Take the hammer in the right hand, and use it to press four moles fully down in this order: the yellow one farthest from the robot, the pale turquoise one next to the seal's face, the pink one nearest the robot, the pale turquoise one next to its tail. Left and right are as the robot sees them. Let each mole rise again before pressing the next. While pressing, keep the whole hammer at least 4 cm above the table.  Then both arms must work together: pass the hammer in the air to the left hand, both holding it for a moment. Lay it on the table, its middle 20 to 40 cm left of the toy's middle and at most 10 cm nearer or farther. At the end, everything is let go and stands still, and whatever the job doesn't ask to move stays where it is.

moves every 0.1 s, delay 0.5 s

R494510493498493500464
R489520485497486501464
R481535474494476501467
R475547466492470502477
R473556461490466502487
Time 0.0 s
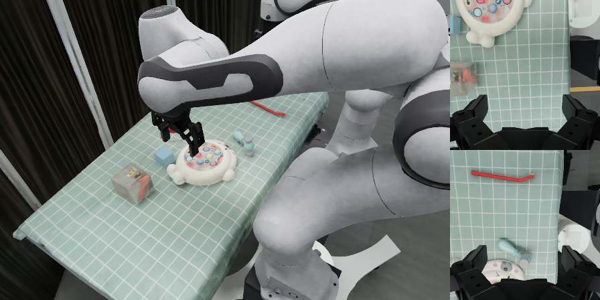C546 R536645488503600497584495446085e632556426 L467644388501600498580498441085e563557321

R472559460489464501500
R472560461489463501500
R472559462489463501500
R474561463489463501500
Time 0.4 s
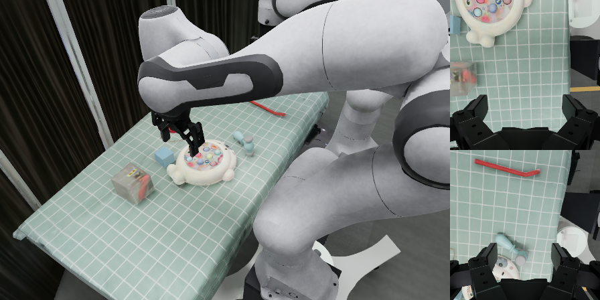C546 R533649484503600496591496458058e631555428 L467644388501600498580498441085e563557321

R476562464489463501500
R481563469490465501500
R485563473491468501500
R490556481494478500500
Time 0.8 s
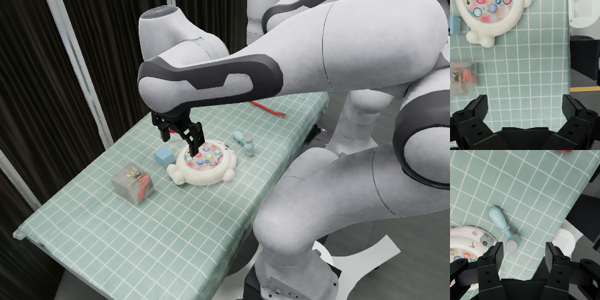C546 R525664472504599488600495493049e622551437 L467644388501600498580498441085e563557321

R494548488496488500500
R495532494497494499500
R496519498498497500500
R496509500
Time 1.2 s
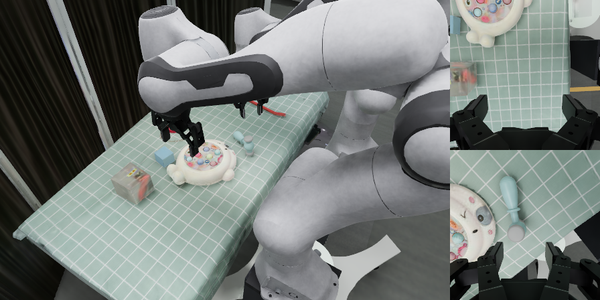C546 R519680461508598481595498530049e606549445 L467644388501600498580498441085e563557321

R495504500
R496503499
R497503499
R498504499
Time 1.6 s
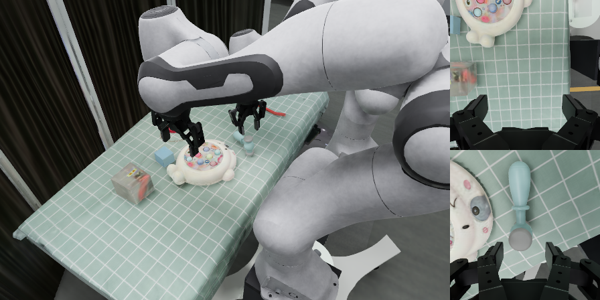C546 R518693457511597479591499542049e593549447 L467644388501600498580498441085e563557321

R499504499
R500503499
hold
hold
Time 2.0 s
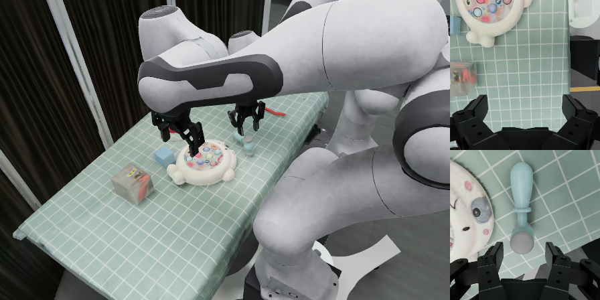C546 R517693457511597479590500543049e591550448 L467644388501600498580498441085e563557321

hold
hold
hold
R501509498
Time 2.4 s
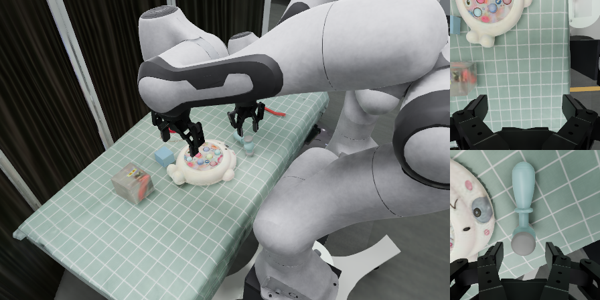C546 R517694457511597478590500544049e590550448 L467644388501600498580498441085e563557321

R502519495
R502519495
R505523494501499499500
R506523494
R505522494
R505520494
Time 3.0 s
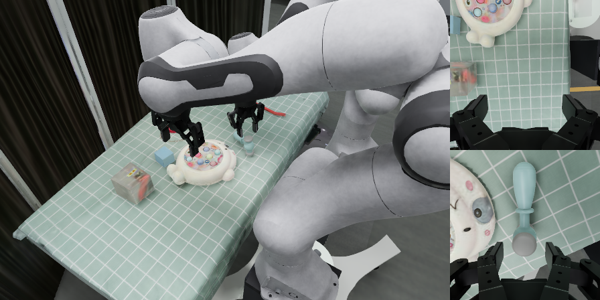C546 R516695457510597478590500543049e589550448 L467644388501600498580498441085e563557321

R505516495
R505513495
R504511495
R504510495
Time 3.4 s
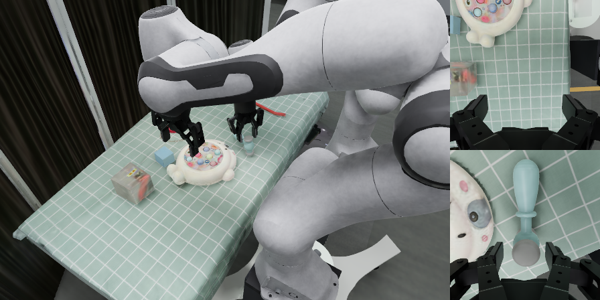C546 R517701456510597478590500543049e584551449 L467644388501600498580498441085e563557321

R504510495
R504511495
R504508495
R504506495
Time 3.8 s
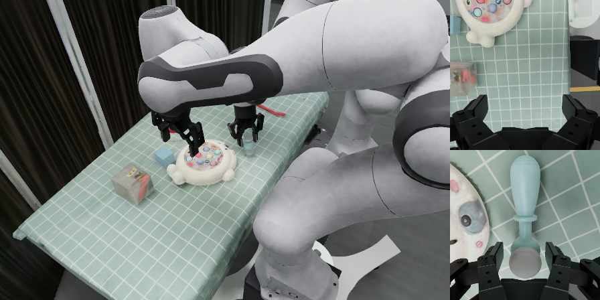C546 R517705455511597479590500544049e579553449 L467644388501600498580498441085e563557321

R503503496
R502501496
R502500497
R502500496
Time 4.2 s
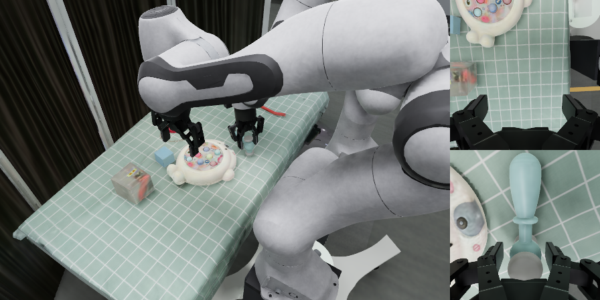C546 R518708455511597479590500544049e576553449 L467644388501600498580498441085e563557321

R502500497
R503500498
R503500500
R502500501
R501499502
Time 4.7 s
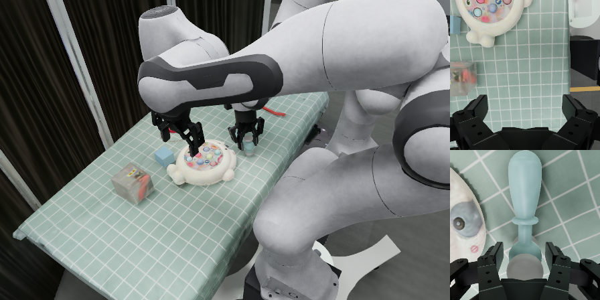C546 R518709454511597479590499544049e575554449 L467644388501600498580498441085e563557321

R500499502
R500499502
hold
hold
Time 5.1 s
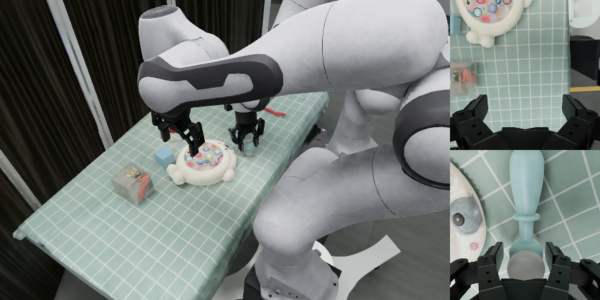C546 R518709453511597479590499544049e575554449 L467644388501600498580498441085e563557321

hold
hold
hold
R500499499500500499460
R500498500500500499460
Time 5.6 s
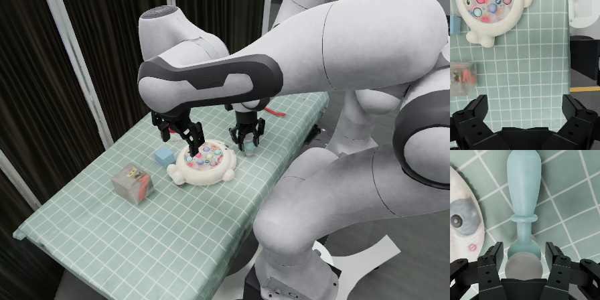C546 R518709454511597479590499544049e575554449 L467644388501600498580498441085e563557321

R500498500500500499460
R500498500500500499464
R500498500500500499466 L500499500
R500498500500500499466
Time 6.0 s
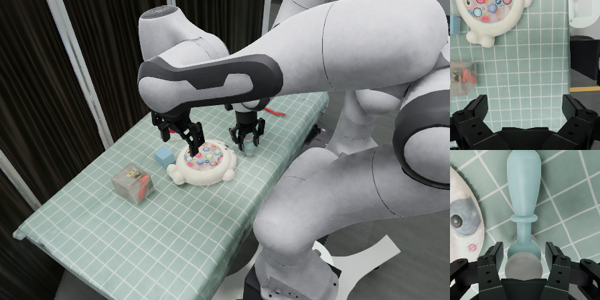C546 R518709454511597479590499544048e575554449 L467644388501600498580498441085e563557321

R500498500500500499466
R500498500
R500485500 L496499500503507501500
R500473500 L492500500507513503500
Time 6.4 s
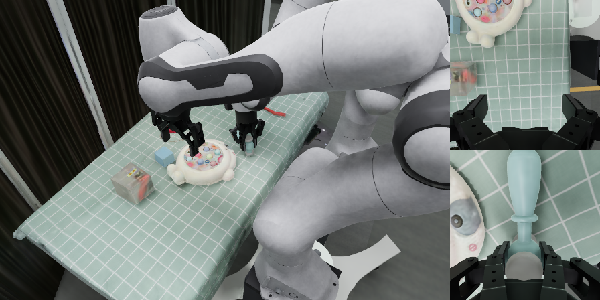C546 R518709454511597479590499544035e575554449 L467644388501600498580498441085e563557321

R497455500502510500490 L488500500510519504500
R494442501505519501490 L488502499512522504500
R484436500507527502490 L490504499513524505500
R476437498508532502490 L492505499513524505500
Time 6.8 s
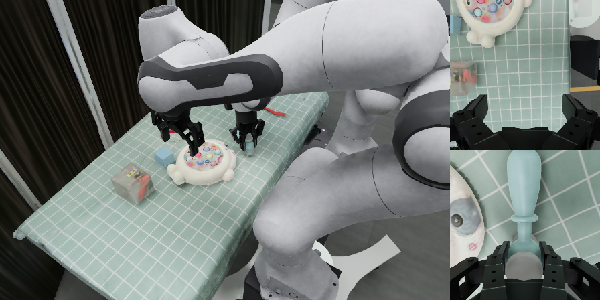C546 R518709454512597479590499544035e577553449 L467644388501600498580498440085e563557321

R462451495508534501490 L493505500513525506500
R449465493508534501490 L493504500513525506500
R439484492508535500490 L493504501514525506500
R433498491508535498490 L493504501514524505500
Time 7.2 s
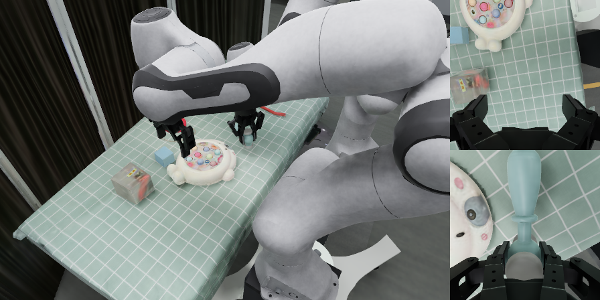C546 R516698454511598481594496534035e586551448 L463643388499600506569505428085e562557319

R429510492507535498469 L493504502514524505500
R425518492507535498470 L494504503514524505500
R426524493506533498470 L494504505514525505500
R427527492506532499490 L494503505515525505500
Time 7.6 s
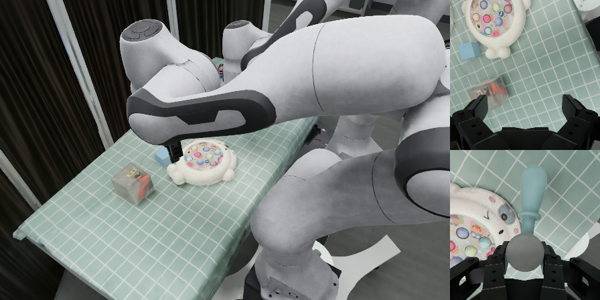C546 R505681453502599488600498500033e597549445 L459643388497598518550517415085e560558313

R437528491503523499490 L494502506515524505500
R446528490501515499490 L493501506515524504500
R463523490500507499490 L492499507515524504500
R476517491500503499490 L490498507515524505500
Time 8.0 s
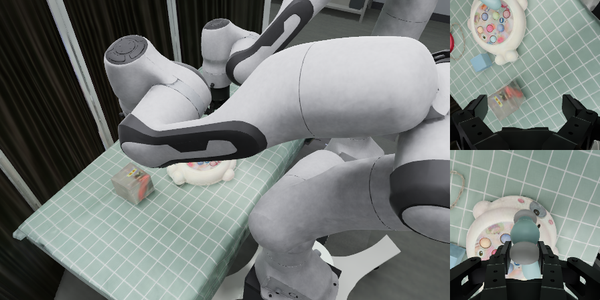C546 R488679451500600497594499465030e586551445 L455644387498596529529528408085e557559308

R486513492 L492497507512517503500
R492509492 L495498506508510502500
R494508492 L498498506505505501500
R495509492 L500498506503503501500
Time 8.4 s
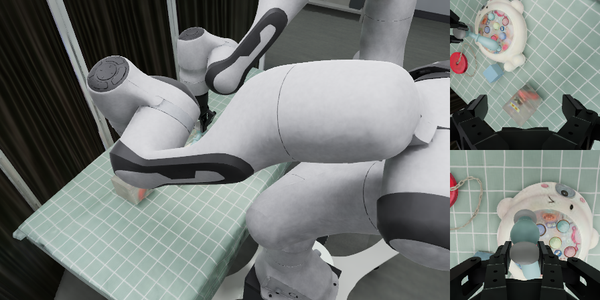C546 R472683451500600502583501444030e572555447 L452645386503592540505540408085e552561303

R496508493 L500498506503502500500
R497507496 L500498506503502500500
R498505500 L500499504
R499503502 L499500502
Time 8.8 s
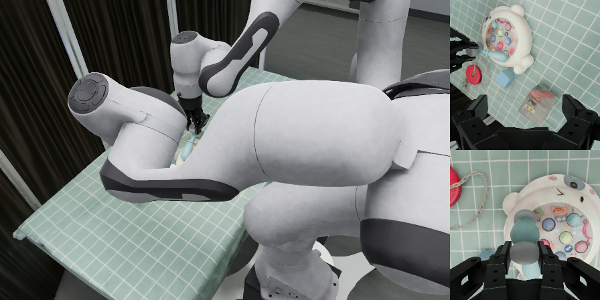C546 R469685451500600502581501442030e568557448 L450645387507588547490548413085e547562299

R500502501
hold
hold
hold
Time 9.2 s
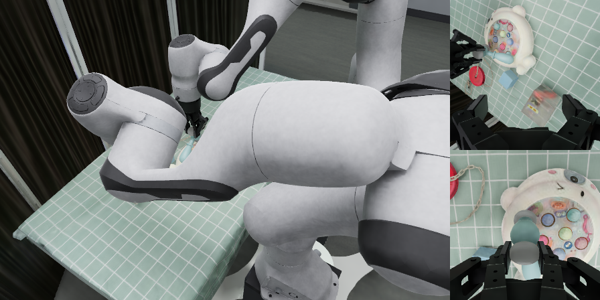C546 R468686448500600502582501442030e566558447 L450645388507587549488549414085e547562298

hold
R500497499493501505490
R500494498487502510490
R500490499481502514490
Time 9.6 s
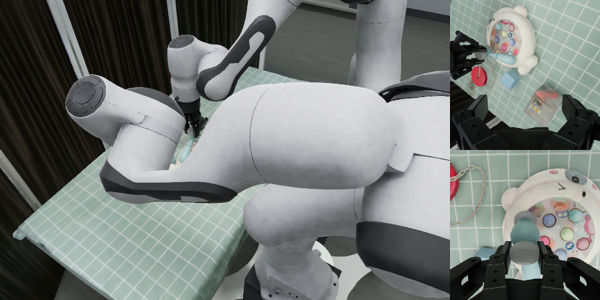C546 R468687449500600502582501442030e565558448 L450645388508586550487550415085e546562298

R502485502480502517490
R504480504480502519490
R506476503480503520490
R508479503487502515490
R509483504495501510490
R508487503500500506490
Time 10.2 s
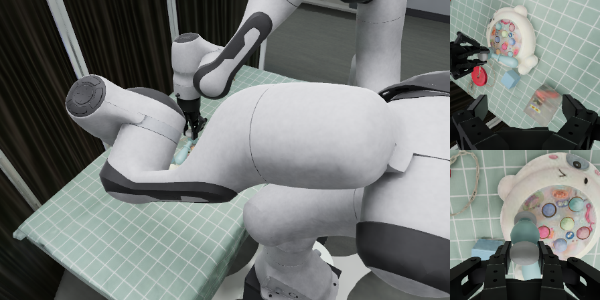C546 R466687447494599488580498440030e566558449 L450645388507586550487550415085e546562298

R507489501501500505490
R507490501501500504490
R507491503502500504490
R507492504502500503490
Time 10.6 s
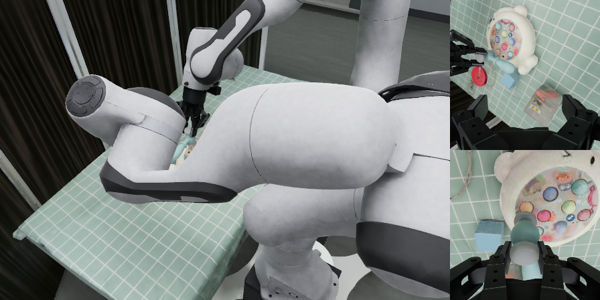C546 R465684447480593469578496438030e569557451 L450645388507586550487550415085e546562298

R506493504
R503496502
hold
hold
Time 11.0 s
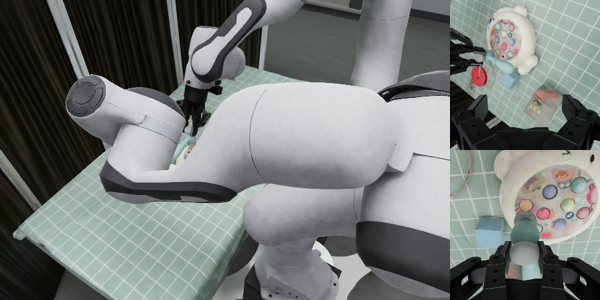C546 R466683447478592468579497438030e571556451 L450645388507586550487550415085e546562298

R498502499
R498503499
R498502500
R498502500
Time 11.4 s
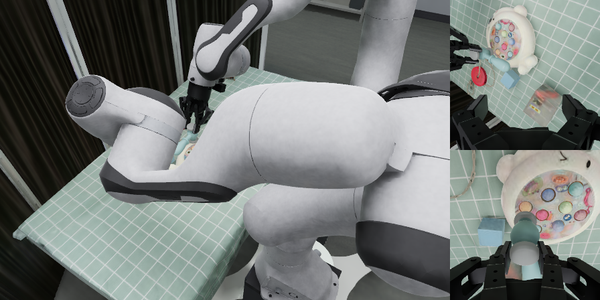C546 R467681448476592469579500438030e574554450 L450645388507586550487550415085e546562298

R498502500
R498502500
R498502500
R498502500
R497502500
R497501500
R497500500
R497499500
R497499500
hold
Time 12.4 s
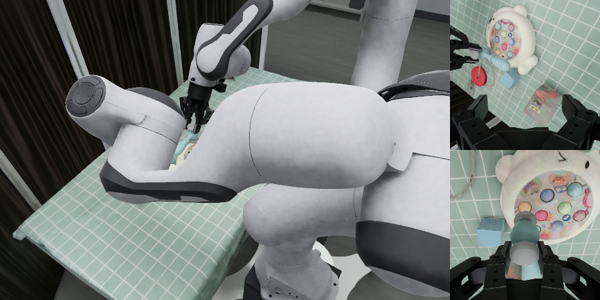C546 R468681448476592469579500438030e574554450 L450645388507586550487550415085e546562298

hold
hold
hold
hold
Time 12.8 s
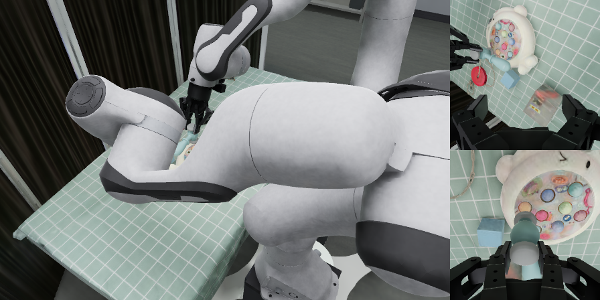C546 R467682448476592469579500438030e573555450 L450645388507586550487550415085e546562298

R503508500
R504515500
R504515501
R504517500
R503516500
R503514499
R502511498
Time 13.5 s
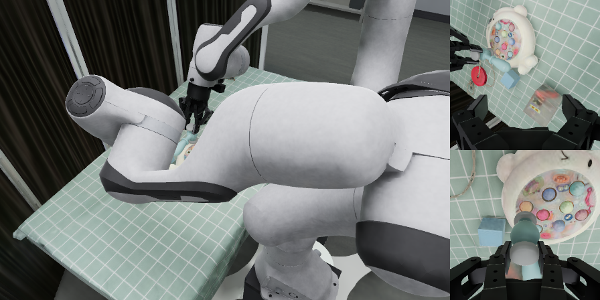C546 R467682448476592469579500438030e573555450 L450645388507586550487550415085e546562298

R502509498
R501509498
R501509498
R501510498
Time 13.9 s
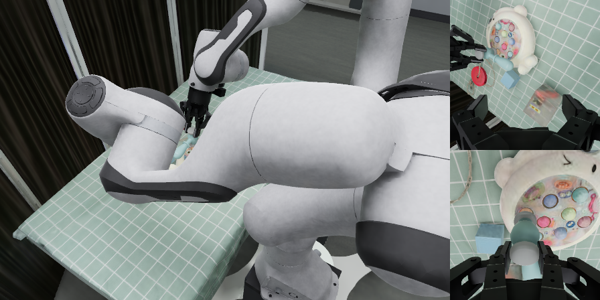C546 R467687448476592469578500438030e570556451 L450645388507586550487550415085e546562298

R501509498
R502509498
R502509498
R502509498
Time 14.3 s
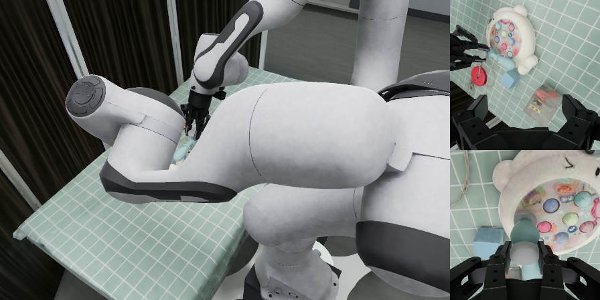C546 R468690448476592469578500438030e568557452 L450645388507586550487550415085e546562298

R503509498
R503509498
R503509498
R503509498
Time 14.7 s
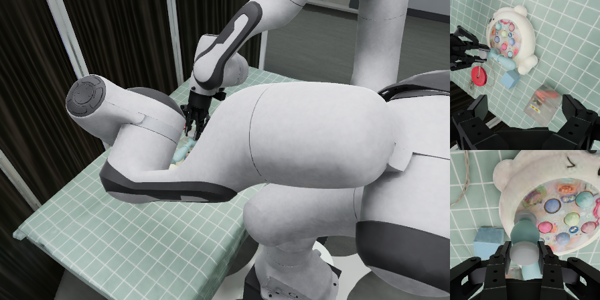C546 R467690448475592469578500438030e568557452 L450645388507586550487550415085e546562298

R503509498
R503491498
R503474498
R516468494
R531464490
R541468489
R553477486
R560485484
R562491482
R558498484
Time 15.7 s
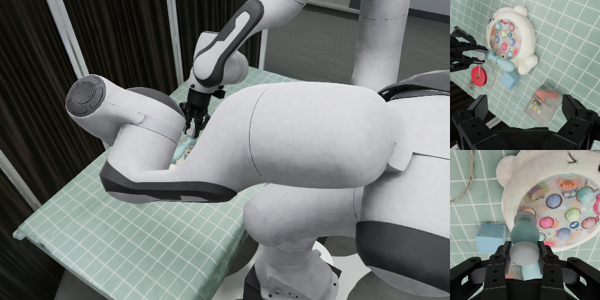C546 R467686448474592469579501438030e570556451 L450645388507586550487550415085e546562298

R551502487
R536509492
R523514496
R514512499
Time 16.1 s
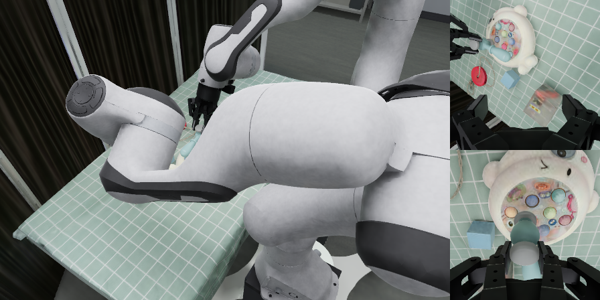C546 R476681445475592469579501438030e580552447 L450645388507586550487550415085e546562298

R508513499
R505513499
R503514499
R503511499
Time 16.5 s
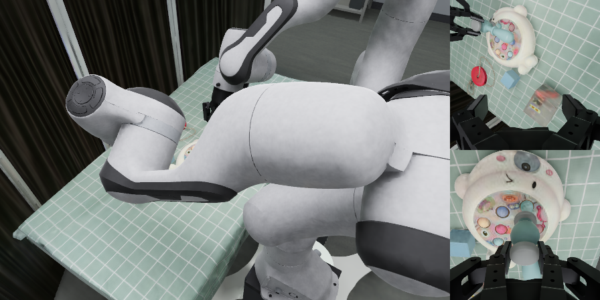C546 R488683442476592468578499438030e587550444 L450645388507586550487550415085e546562298

R502511499
R501510498
R500509498
R500509498
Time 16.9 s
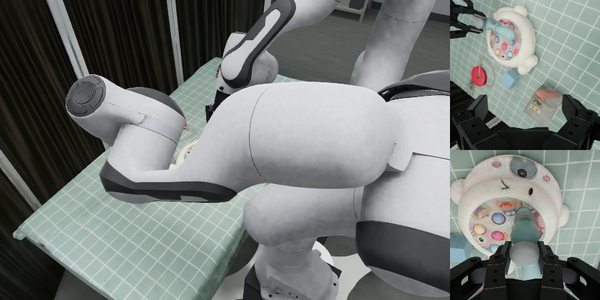C546 R489686442476592469578500438030e586551444 L450645388507586550487550415085e546562298

R500510498
R500508498
R500507498
R501507498
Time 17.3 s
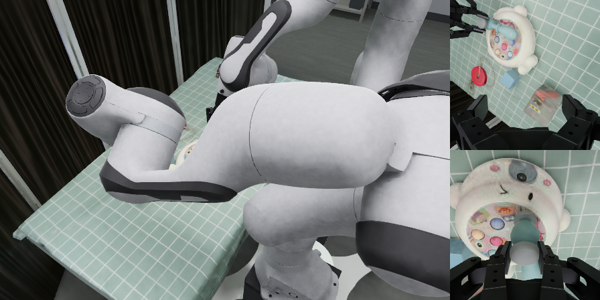C546 R490689442476592469578500438030e584551445 L450645388507586550487550415085e546562298

R501507498
R502507498
R502507498
R502507498
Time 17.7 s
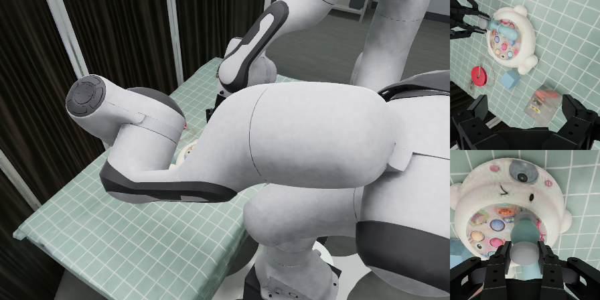C546 R489690442475592469578500438030e582551445 L450645388507586550487550415085e546562298

R502507498
R502507498
R502490498
R502474498
R499468485
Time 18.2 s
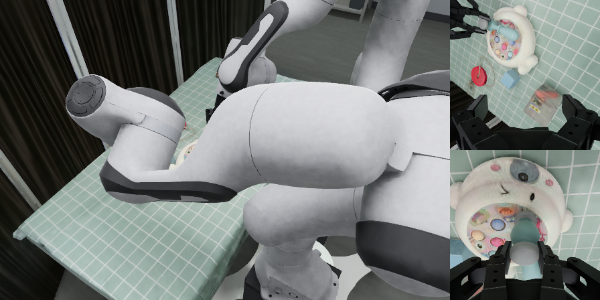C546 R489690442475592469578500438030e583551445 L450645388507586550487550415085e546562298

R496463472
R498469471
R499482465
R500493466
R501499474
R501507485
R500513495
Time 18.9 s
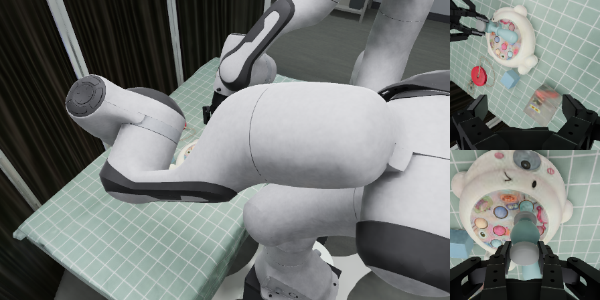C546 R486684439475592470579501438030e585551444 L450645388507586550487550415085e546562298

R500513500
R500515501
R499513500
R499511500
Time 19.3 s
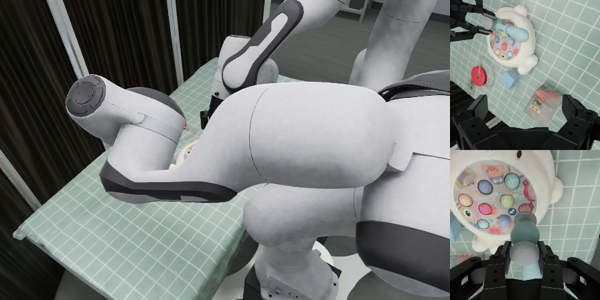C546 R486682429475592468580501439030e587550442 L450645388507586550487550414085e546562298

R499507499
R499506499
R499506498
R499505498
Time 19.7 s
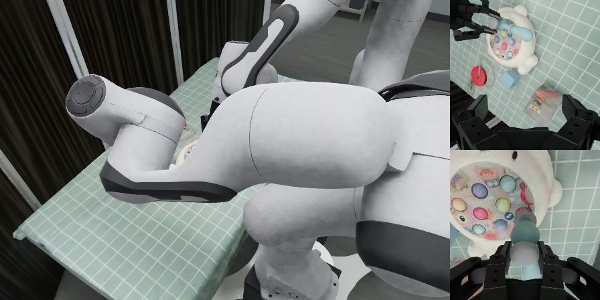C546 R486686429476592469579500438030e584551442 L450645388507586550487550414085e546562298

R499506498
R499507498
R500506499
R501506499
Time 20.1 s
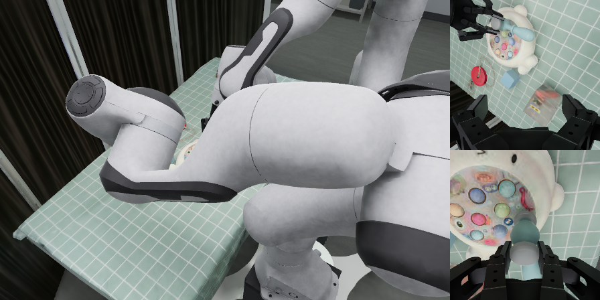C546 R486689429476592469579500438030e581552443 L450645388507586550487550414085e546562298

R501506499
R501506499
R501506499
R501506499
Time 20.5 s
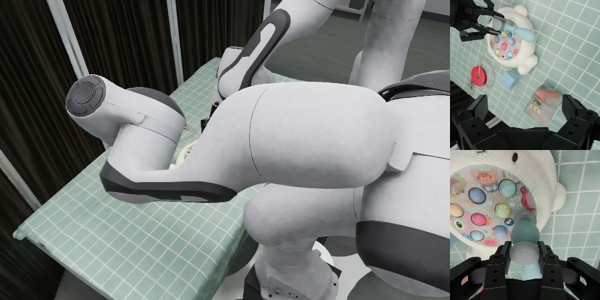C546 R485690429475592469578500438030e580552443 L450645388507586550487550414085e546562298

R501506499
R502506499
R502490499
R502474499
R489468503
R477463507
R474467510
R468477514
R464487516500501497490
R462495516500501497490
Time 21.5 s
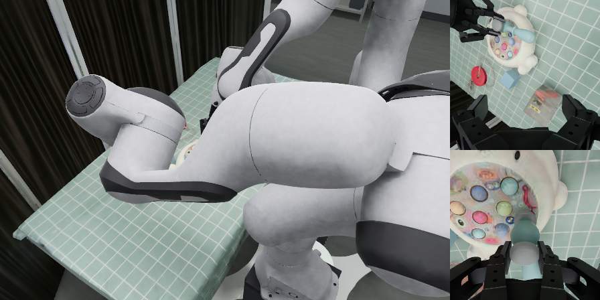C546 R484689429475592469579501439030e580552443 L450645388507586550487550414085e546562298

R465505513499501496490
R469512511498501496490
R481518508498501496490
R491521506499500497490
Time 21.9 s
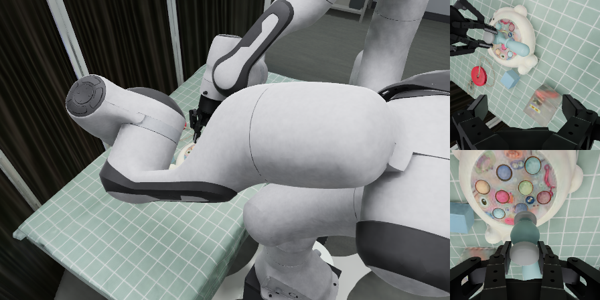C546 R475680431473592470579503439030e581552444 L450645388507586550487550414085e546562298

R498516504
R500513504
R501509504
R501507503
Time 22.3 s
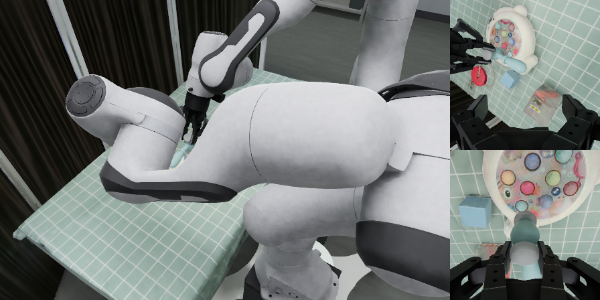C546 R465681434474592470579503438030e573554446 L450645388507586550487550414085e546562298

R500504502
R500504502
R501504501
R501504501
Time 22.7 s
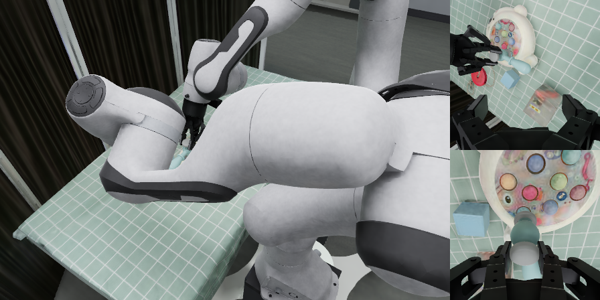C546 R464687434476592469578500438030e568557448 L450645388507586550487550414085e546562298

R501505501
R501507501
R502507501
R502507502
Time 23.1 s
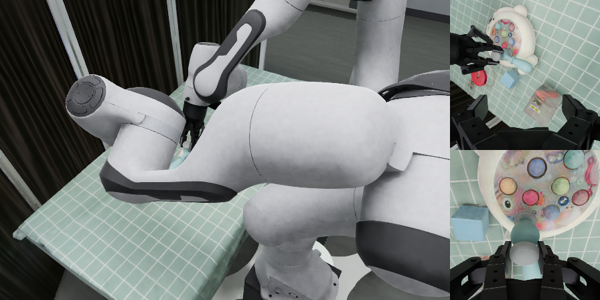C546 R464689434476592470579500438030e566558449 L450645388507586550487550414085e546562298

R502507502
R502507502
R502507502
R502507502
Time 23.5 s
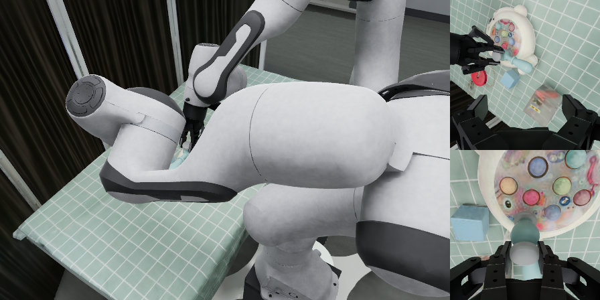C546 R464690434475592470579501438030e566558449 L450645388507586550487550414085e546562298

R503507502
R503507502
R503496502499501498490 L501501506500498500487
R503485502498502497490 L501502511500497500487
R503480501491507493490 L502503518500495500491
R504476501486512489490 L502505524500494500500
R505473503481516486490 L502506530501493500500
R506472505480518484490 L503507534501493500500
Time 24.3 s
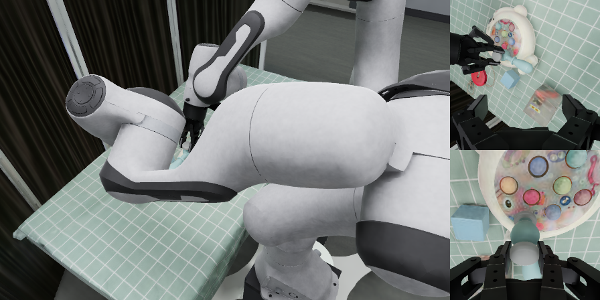C546 R464690434475592470579501438030e566558449 L450645388507586550487550414083e546562298

R506472504479519484490 L503508538501492500500
R507472503479519484490 L503509539501491500500
R508472502478519484490 L503509540501491500500
R508473501478518483490 L502510540501490500500
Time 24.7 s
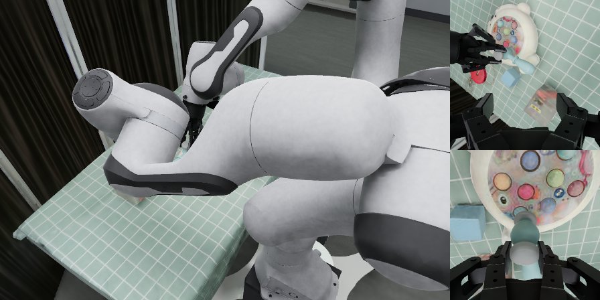C546 R464688433478591464574491433030e566558450 L450645391505587549491549413072e546561300

R508473502478518483490 L501512539502490500500
R508474502478518483490 L500515539502490500500
R508475503478519483490 L500519535501490500500
R508476503478518483490 L499523533501491500500
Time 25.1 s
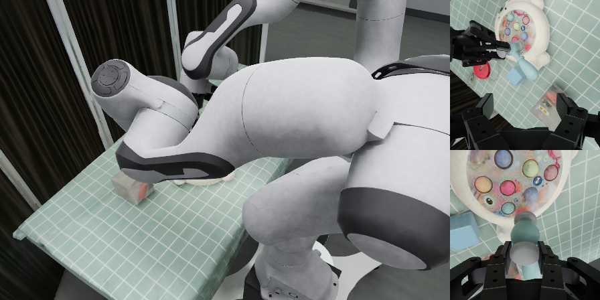C546 R464683434483585450558467425030e567558452 L451646401501587549498549413072e543559303

R508476503478518483490 L498525528501491500500
R508477503478518483490 L497526524501492500500
R508477504478518483490 L496525519500492500500
R509477504477518483490 L496523516500493500500
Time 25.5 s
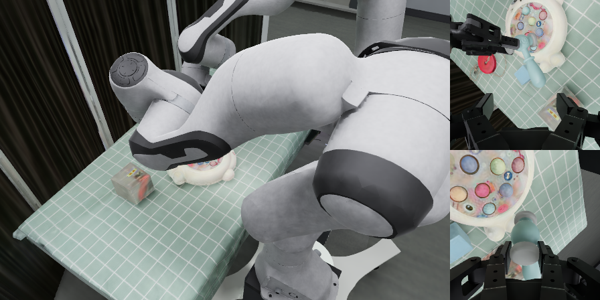C546 R465677435485575436537444426030e567558455 L452649412497587549506549413072e539555309

R509482502483512487490 L495527518501495501500
R509487501489507491490 L494532520501497501500
R509491499494502494490 L494534520
R508492497496501496490 L493533518
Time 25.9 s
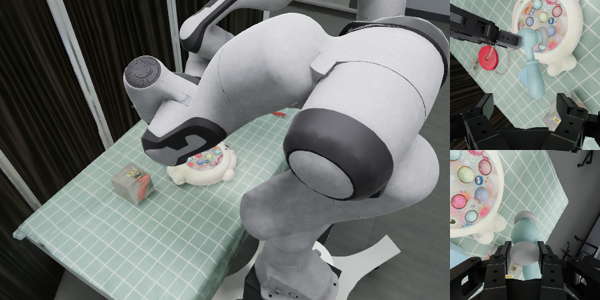C546 R466672436482563424514426435030e568558458 L452655419493587549513549414072e533552317

R508492497497500497490 L490525514
R508492497497500497490 L489517512499501503500
R507492499498500498490 L489509508500501503500
R506494500 L490504505500501503500
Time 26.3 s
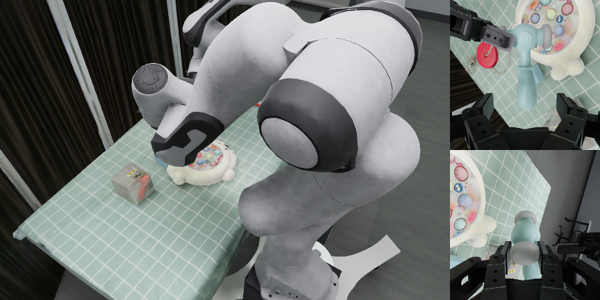C546 R467669437478554419499416445030e568559460 L452662424491587549519550415072e527551324

R505495502 L491501503
R504496501 L493499502
R503497501 L494499502
R503499500 L494499502
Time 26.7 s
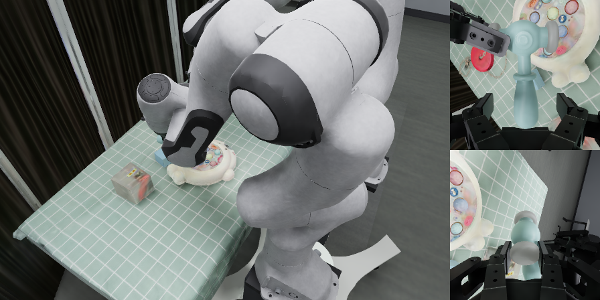C546 R467668436479552417496415447030e568559460 L452670428492587549520549415072e521550332

R502500500 L495500502
L497501502
L499501501
hold
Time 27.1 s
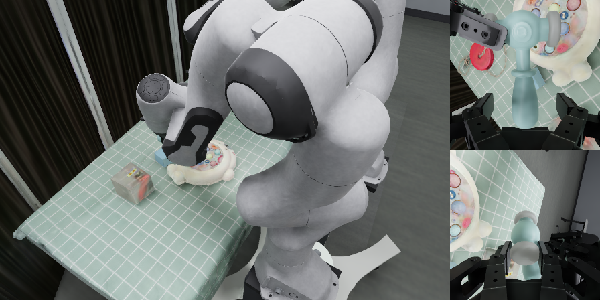C546 R468667437479551417496414448030e569558460 L451671428491587548519549415072e520550334

hold
hold
hold
hold
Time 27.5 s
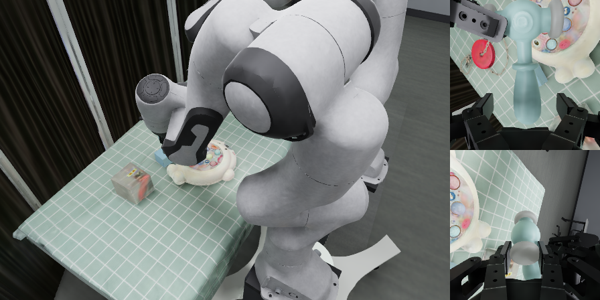C546 R469667437479552417496415448030e569558459 L450671429490587549518550415072e519550334

hold
hold
hold
hold
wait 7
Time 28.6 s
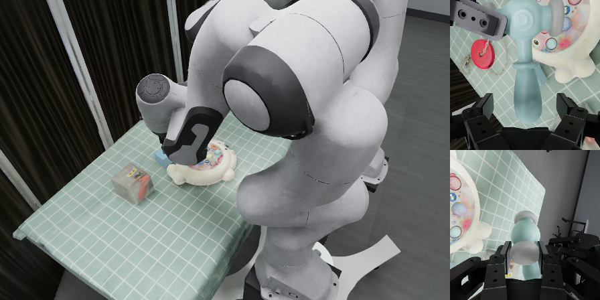C546 R469667437479552417496415448030e569558459 L450671429490587549517550415072e519550335

L500500499500500500460
L501501497500500500460
L501501498500500500460
L501501498500500500460
L501501498500500500460
L502501498500500500460
L502501499500500500468
R500501498 L502501499500501500471
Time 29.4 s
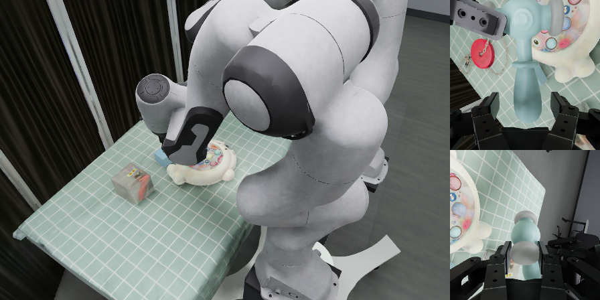C546 R469667437479552417496415448030e569558459 L449671429490587549517550415055e519550335

R500501498 L502501499500501500472
R500501499 L502501499500501500472
R499501499 L502501500
R499501499 L502501500
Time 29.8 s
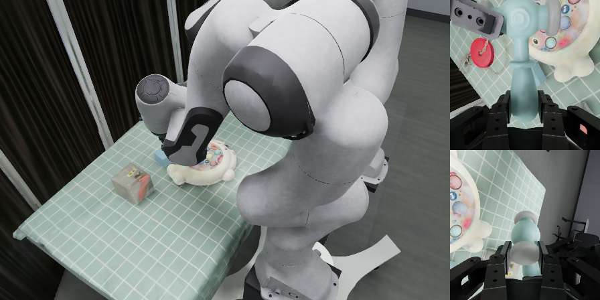C546 R469667437479552417496415448030e569558459 L449671428490587548518550415029e519550335

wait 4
L502499501
L502499501
L502499501
L502499501
L502499501
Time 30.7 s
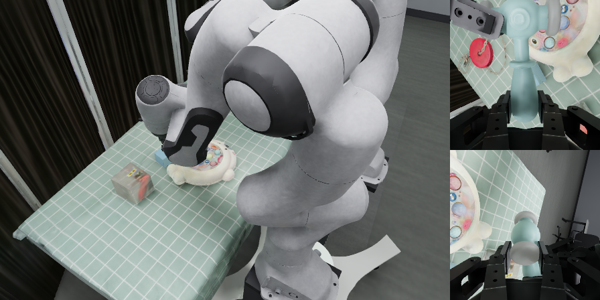C546 R469667437479552417496415448030e569558459 L449671428490587548517549415029e519550335

L502499501
L502500501
R499500501500500500540 L502499501
R499500501500500500540 L502499501
R499500501500500500540 L502499501
R501500500500500500540
R510497505500500499537 L496499498
R518493510500500499528 L495499498
R529487518500500499519 L489505486
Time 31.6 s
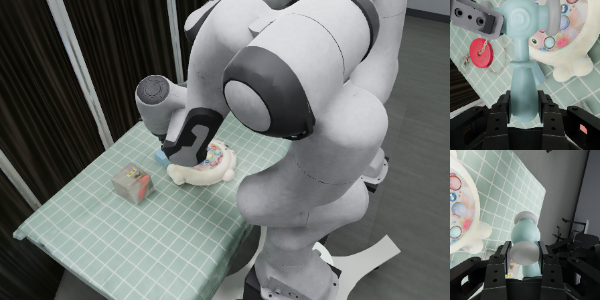C546 R469667437479552417496415448035e569558459 L450671428490587548517550415029e519550335

R538480524499500500509 L484511475
R542477523 L481516463498499499490
R542476519 L483519457496499499490
R539478514 L487519457494500498490
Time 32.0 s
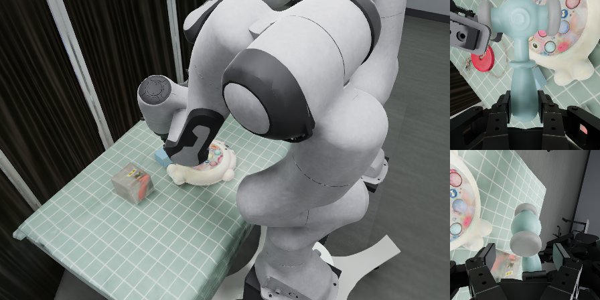C546 R468667437479552417496415447071e569558460 L451671429491587549516550415029e519550334

R535481508 L490518456491501498490
R531484505 L490518454488502497490
R529486504 L490518452486502497490
R525488502 L493515465488500497490
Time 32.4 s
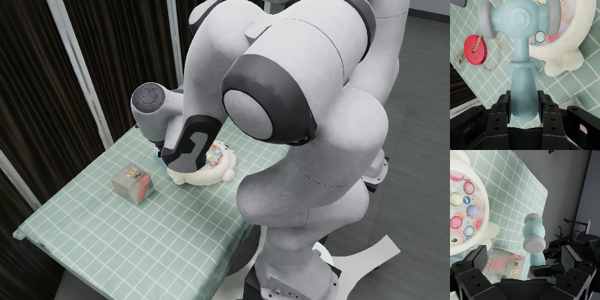C546 R473665444479553418495415447085e572557460 L447674422490587548517549415029e518550333

R521490500 L494516464487499497490
R518491498 L496518462486499497490
R517492497 L496521455484499496490
R516492496 L496518464487499497490
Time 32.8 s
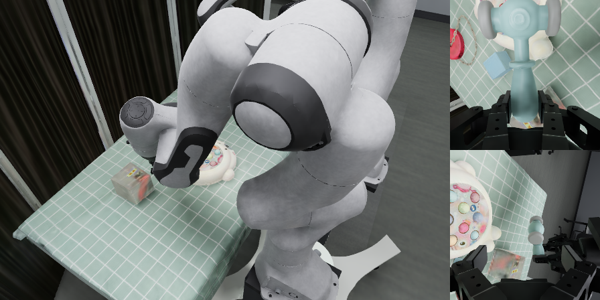C546 R479661449479553418495416447085e577554459 L444678409492590542516543411029e520550331

R514493498 L495521463486498497490
R510494499 L496524462485499497490
R505497500 L496528457483499496490
R501499500 L496524466486499497490
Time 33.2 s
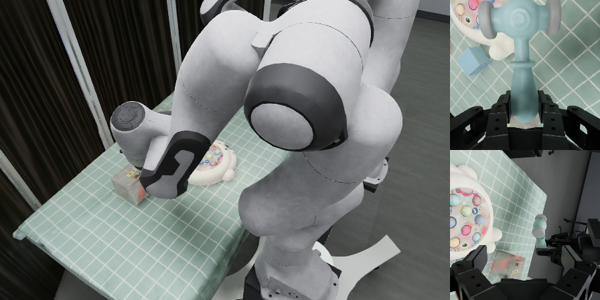C546 R481661450479553418495416447085e579554458 L443681398494594533515534407029e522550331

L495529468485498497490
R497501500 L494535470485499497490
R497502500 L493542468483499497490
R497502500 L491535474485499498490
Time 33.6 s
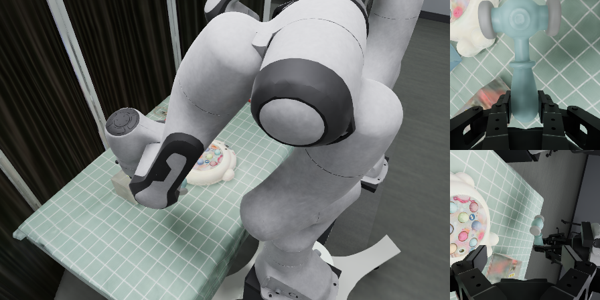C546 R485659449480552417496415448085e581553457 L442686387496597523515524404029e522550333

R497502500 L488536479488500499490
R497502500 L487535485491500500490
R497502500 L488534488493500501490
R497502500 L488533488493500501490
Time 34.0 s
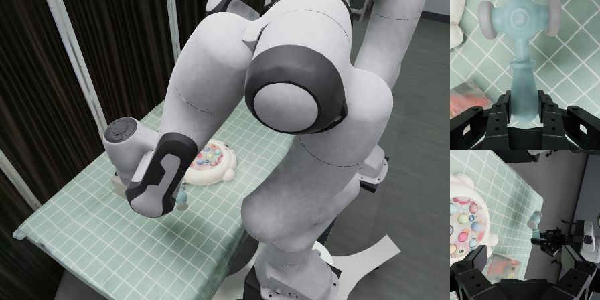C546 R485658449479552417496415448085e582552456 L443693379500599513515513402029e519550339

R497501500 L489529489493500501490
R497501500 L489525491494500501490
R497500500 L489521493496500501490
R497500500 L490519494497500501490
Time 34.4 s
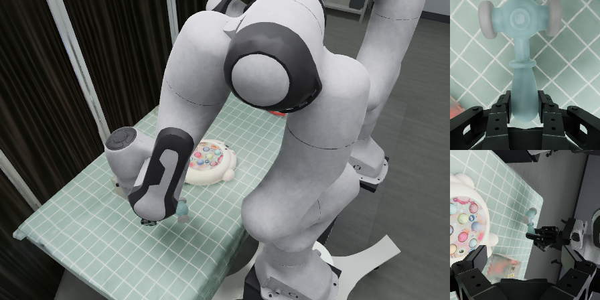C546 R485658449479552417496415448085e582552456 L443701374502600506516505401029e513552349

R497499500 L490518494
R498499500 L491517495
L492518495
L492516496
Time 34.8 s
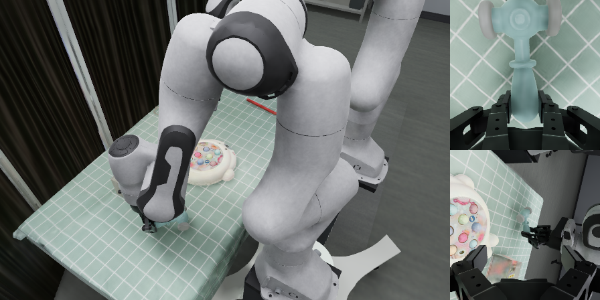C546 R485659449480552417496415448085e582553456 L442708372502600502515501401029e509554358

L492513496
L492511497
L493509497
L493508497
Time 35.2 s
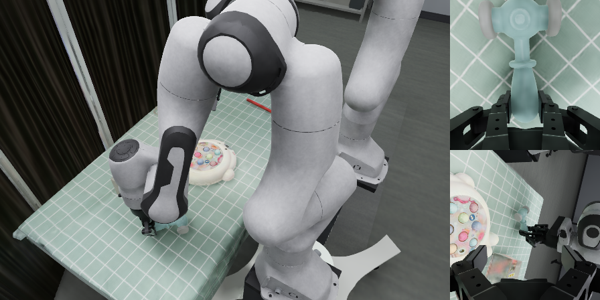C546 R485659449479552417496415448085e581553457 L442711371502600502515501401029e506556361

L493508497
L494507497
L496506498
L498504499
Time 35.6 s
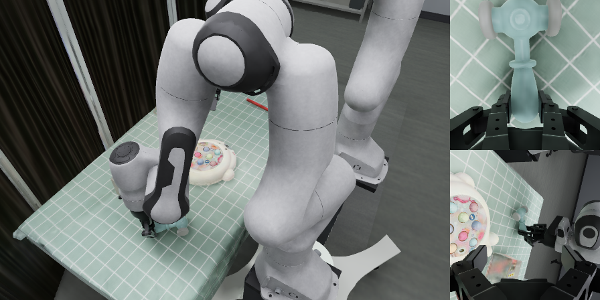C546 R485659449479552417496415448085e581553457 L442712371502600501515501401029e505557363

hold
hold
hold
hold
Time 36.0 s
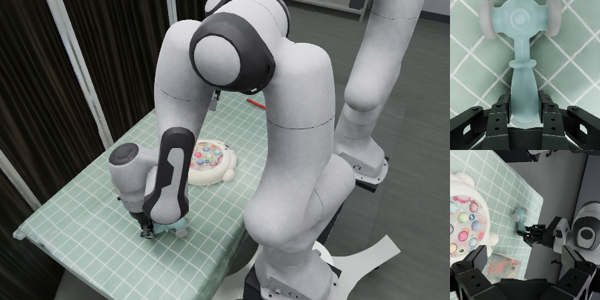C546 R485659449480552417496415448085e581553457 L440714370501600500516500401029e503558365

hold
hold
hold
hold
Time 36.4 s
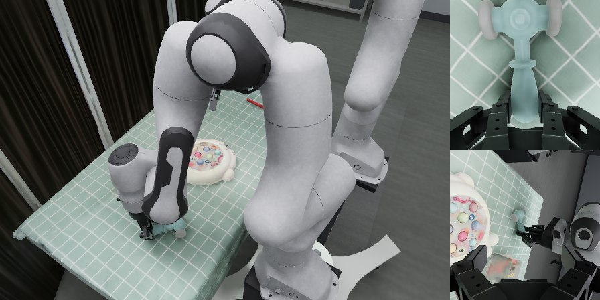C546 R484659449479552417496415448085e581553457 L440715370501600499515499401029e502559366

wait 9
L501498501500500500540
L501498501500500500540
L501498501500500500540
L501498500500500500540
L501498500500500500539
L501499500500500499531
L501488500500500499522
L500477500500500499514
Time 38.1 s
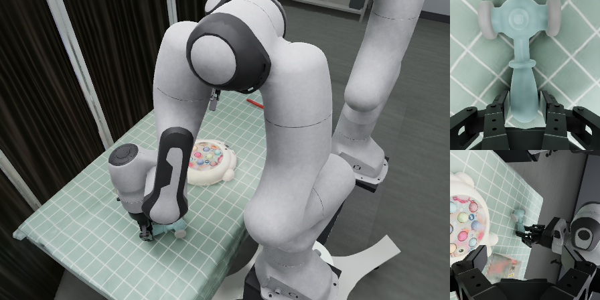C546 R484659449479552417496415448085e581553457 L440715370501600499516499401041e502559366

L501462500500499499505
L503450502
L506445504502498499500
L508445504503497498500
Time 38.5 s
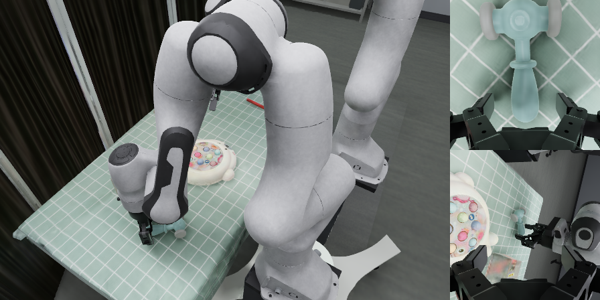C546 R484659449479552417496415448085e581553457 L440714370501600499515499401076e503558365

L508452504503497498500
L507460502503497499500
L505474499501497499500
L503486496
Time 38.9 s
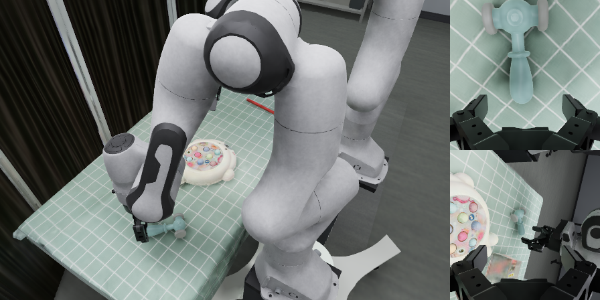C546 R485659449479552417496415448085e581553457 L438705369500600497513497401085e509554357

L502494495498497499500
L500498494497498499500
L499499494497498499500
L499499494497498500500
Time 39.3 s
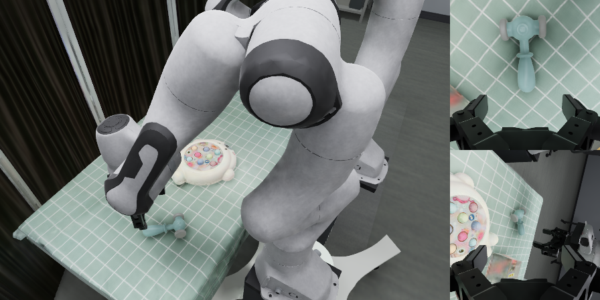C546 R485659449479552417496415448085e581553457 L439692371501600500513500401085e518550339

L498499495498498500500
L497499496
L498499498
L498498499
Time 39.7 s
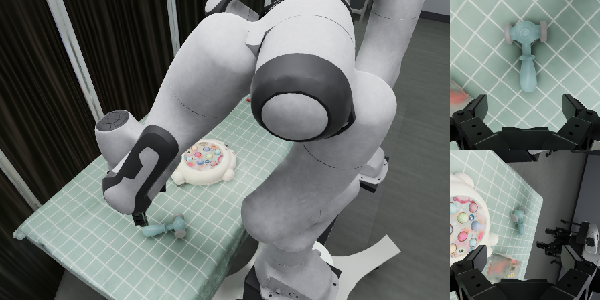C546 R485659449479552417496415448085e581553457 L440689372501600502514501401085e520550335

L498498500
L498499501
hold
hold
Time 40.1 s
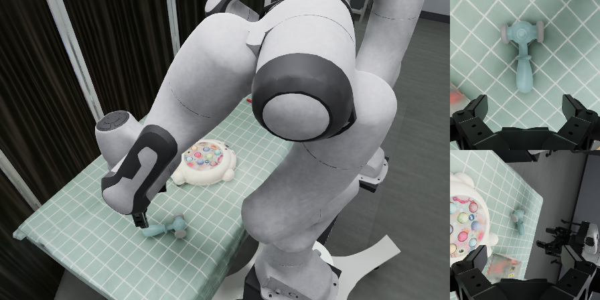C546 R485659449479552417496415448085e581553457 L440689370501600500516500401085e520550335

hold
hold
hold
hold
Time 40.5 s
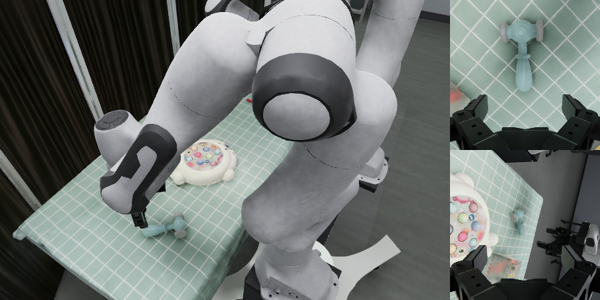C546 R485659449479552417496415448085e581553457 L440689370501600500516499401085e520550335

hold
hold
hold
hold
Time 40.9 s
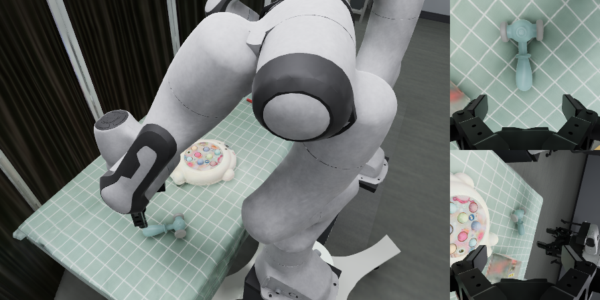C546 R485659449479552417496415448085e581553457 L440689370501600500516499401085e520550335

hold
hold
hold
hold
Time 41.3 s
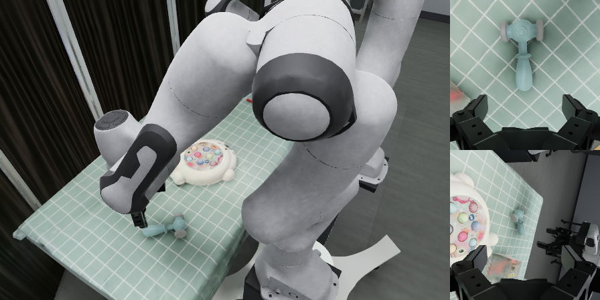C546 R485659449479552417496415448085e581553457 L440689370501600500516499401085e520550335

done
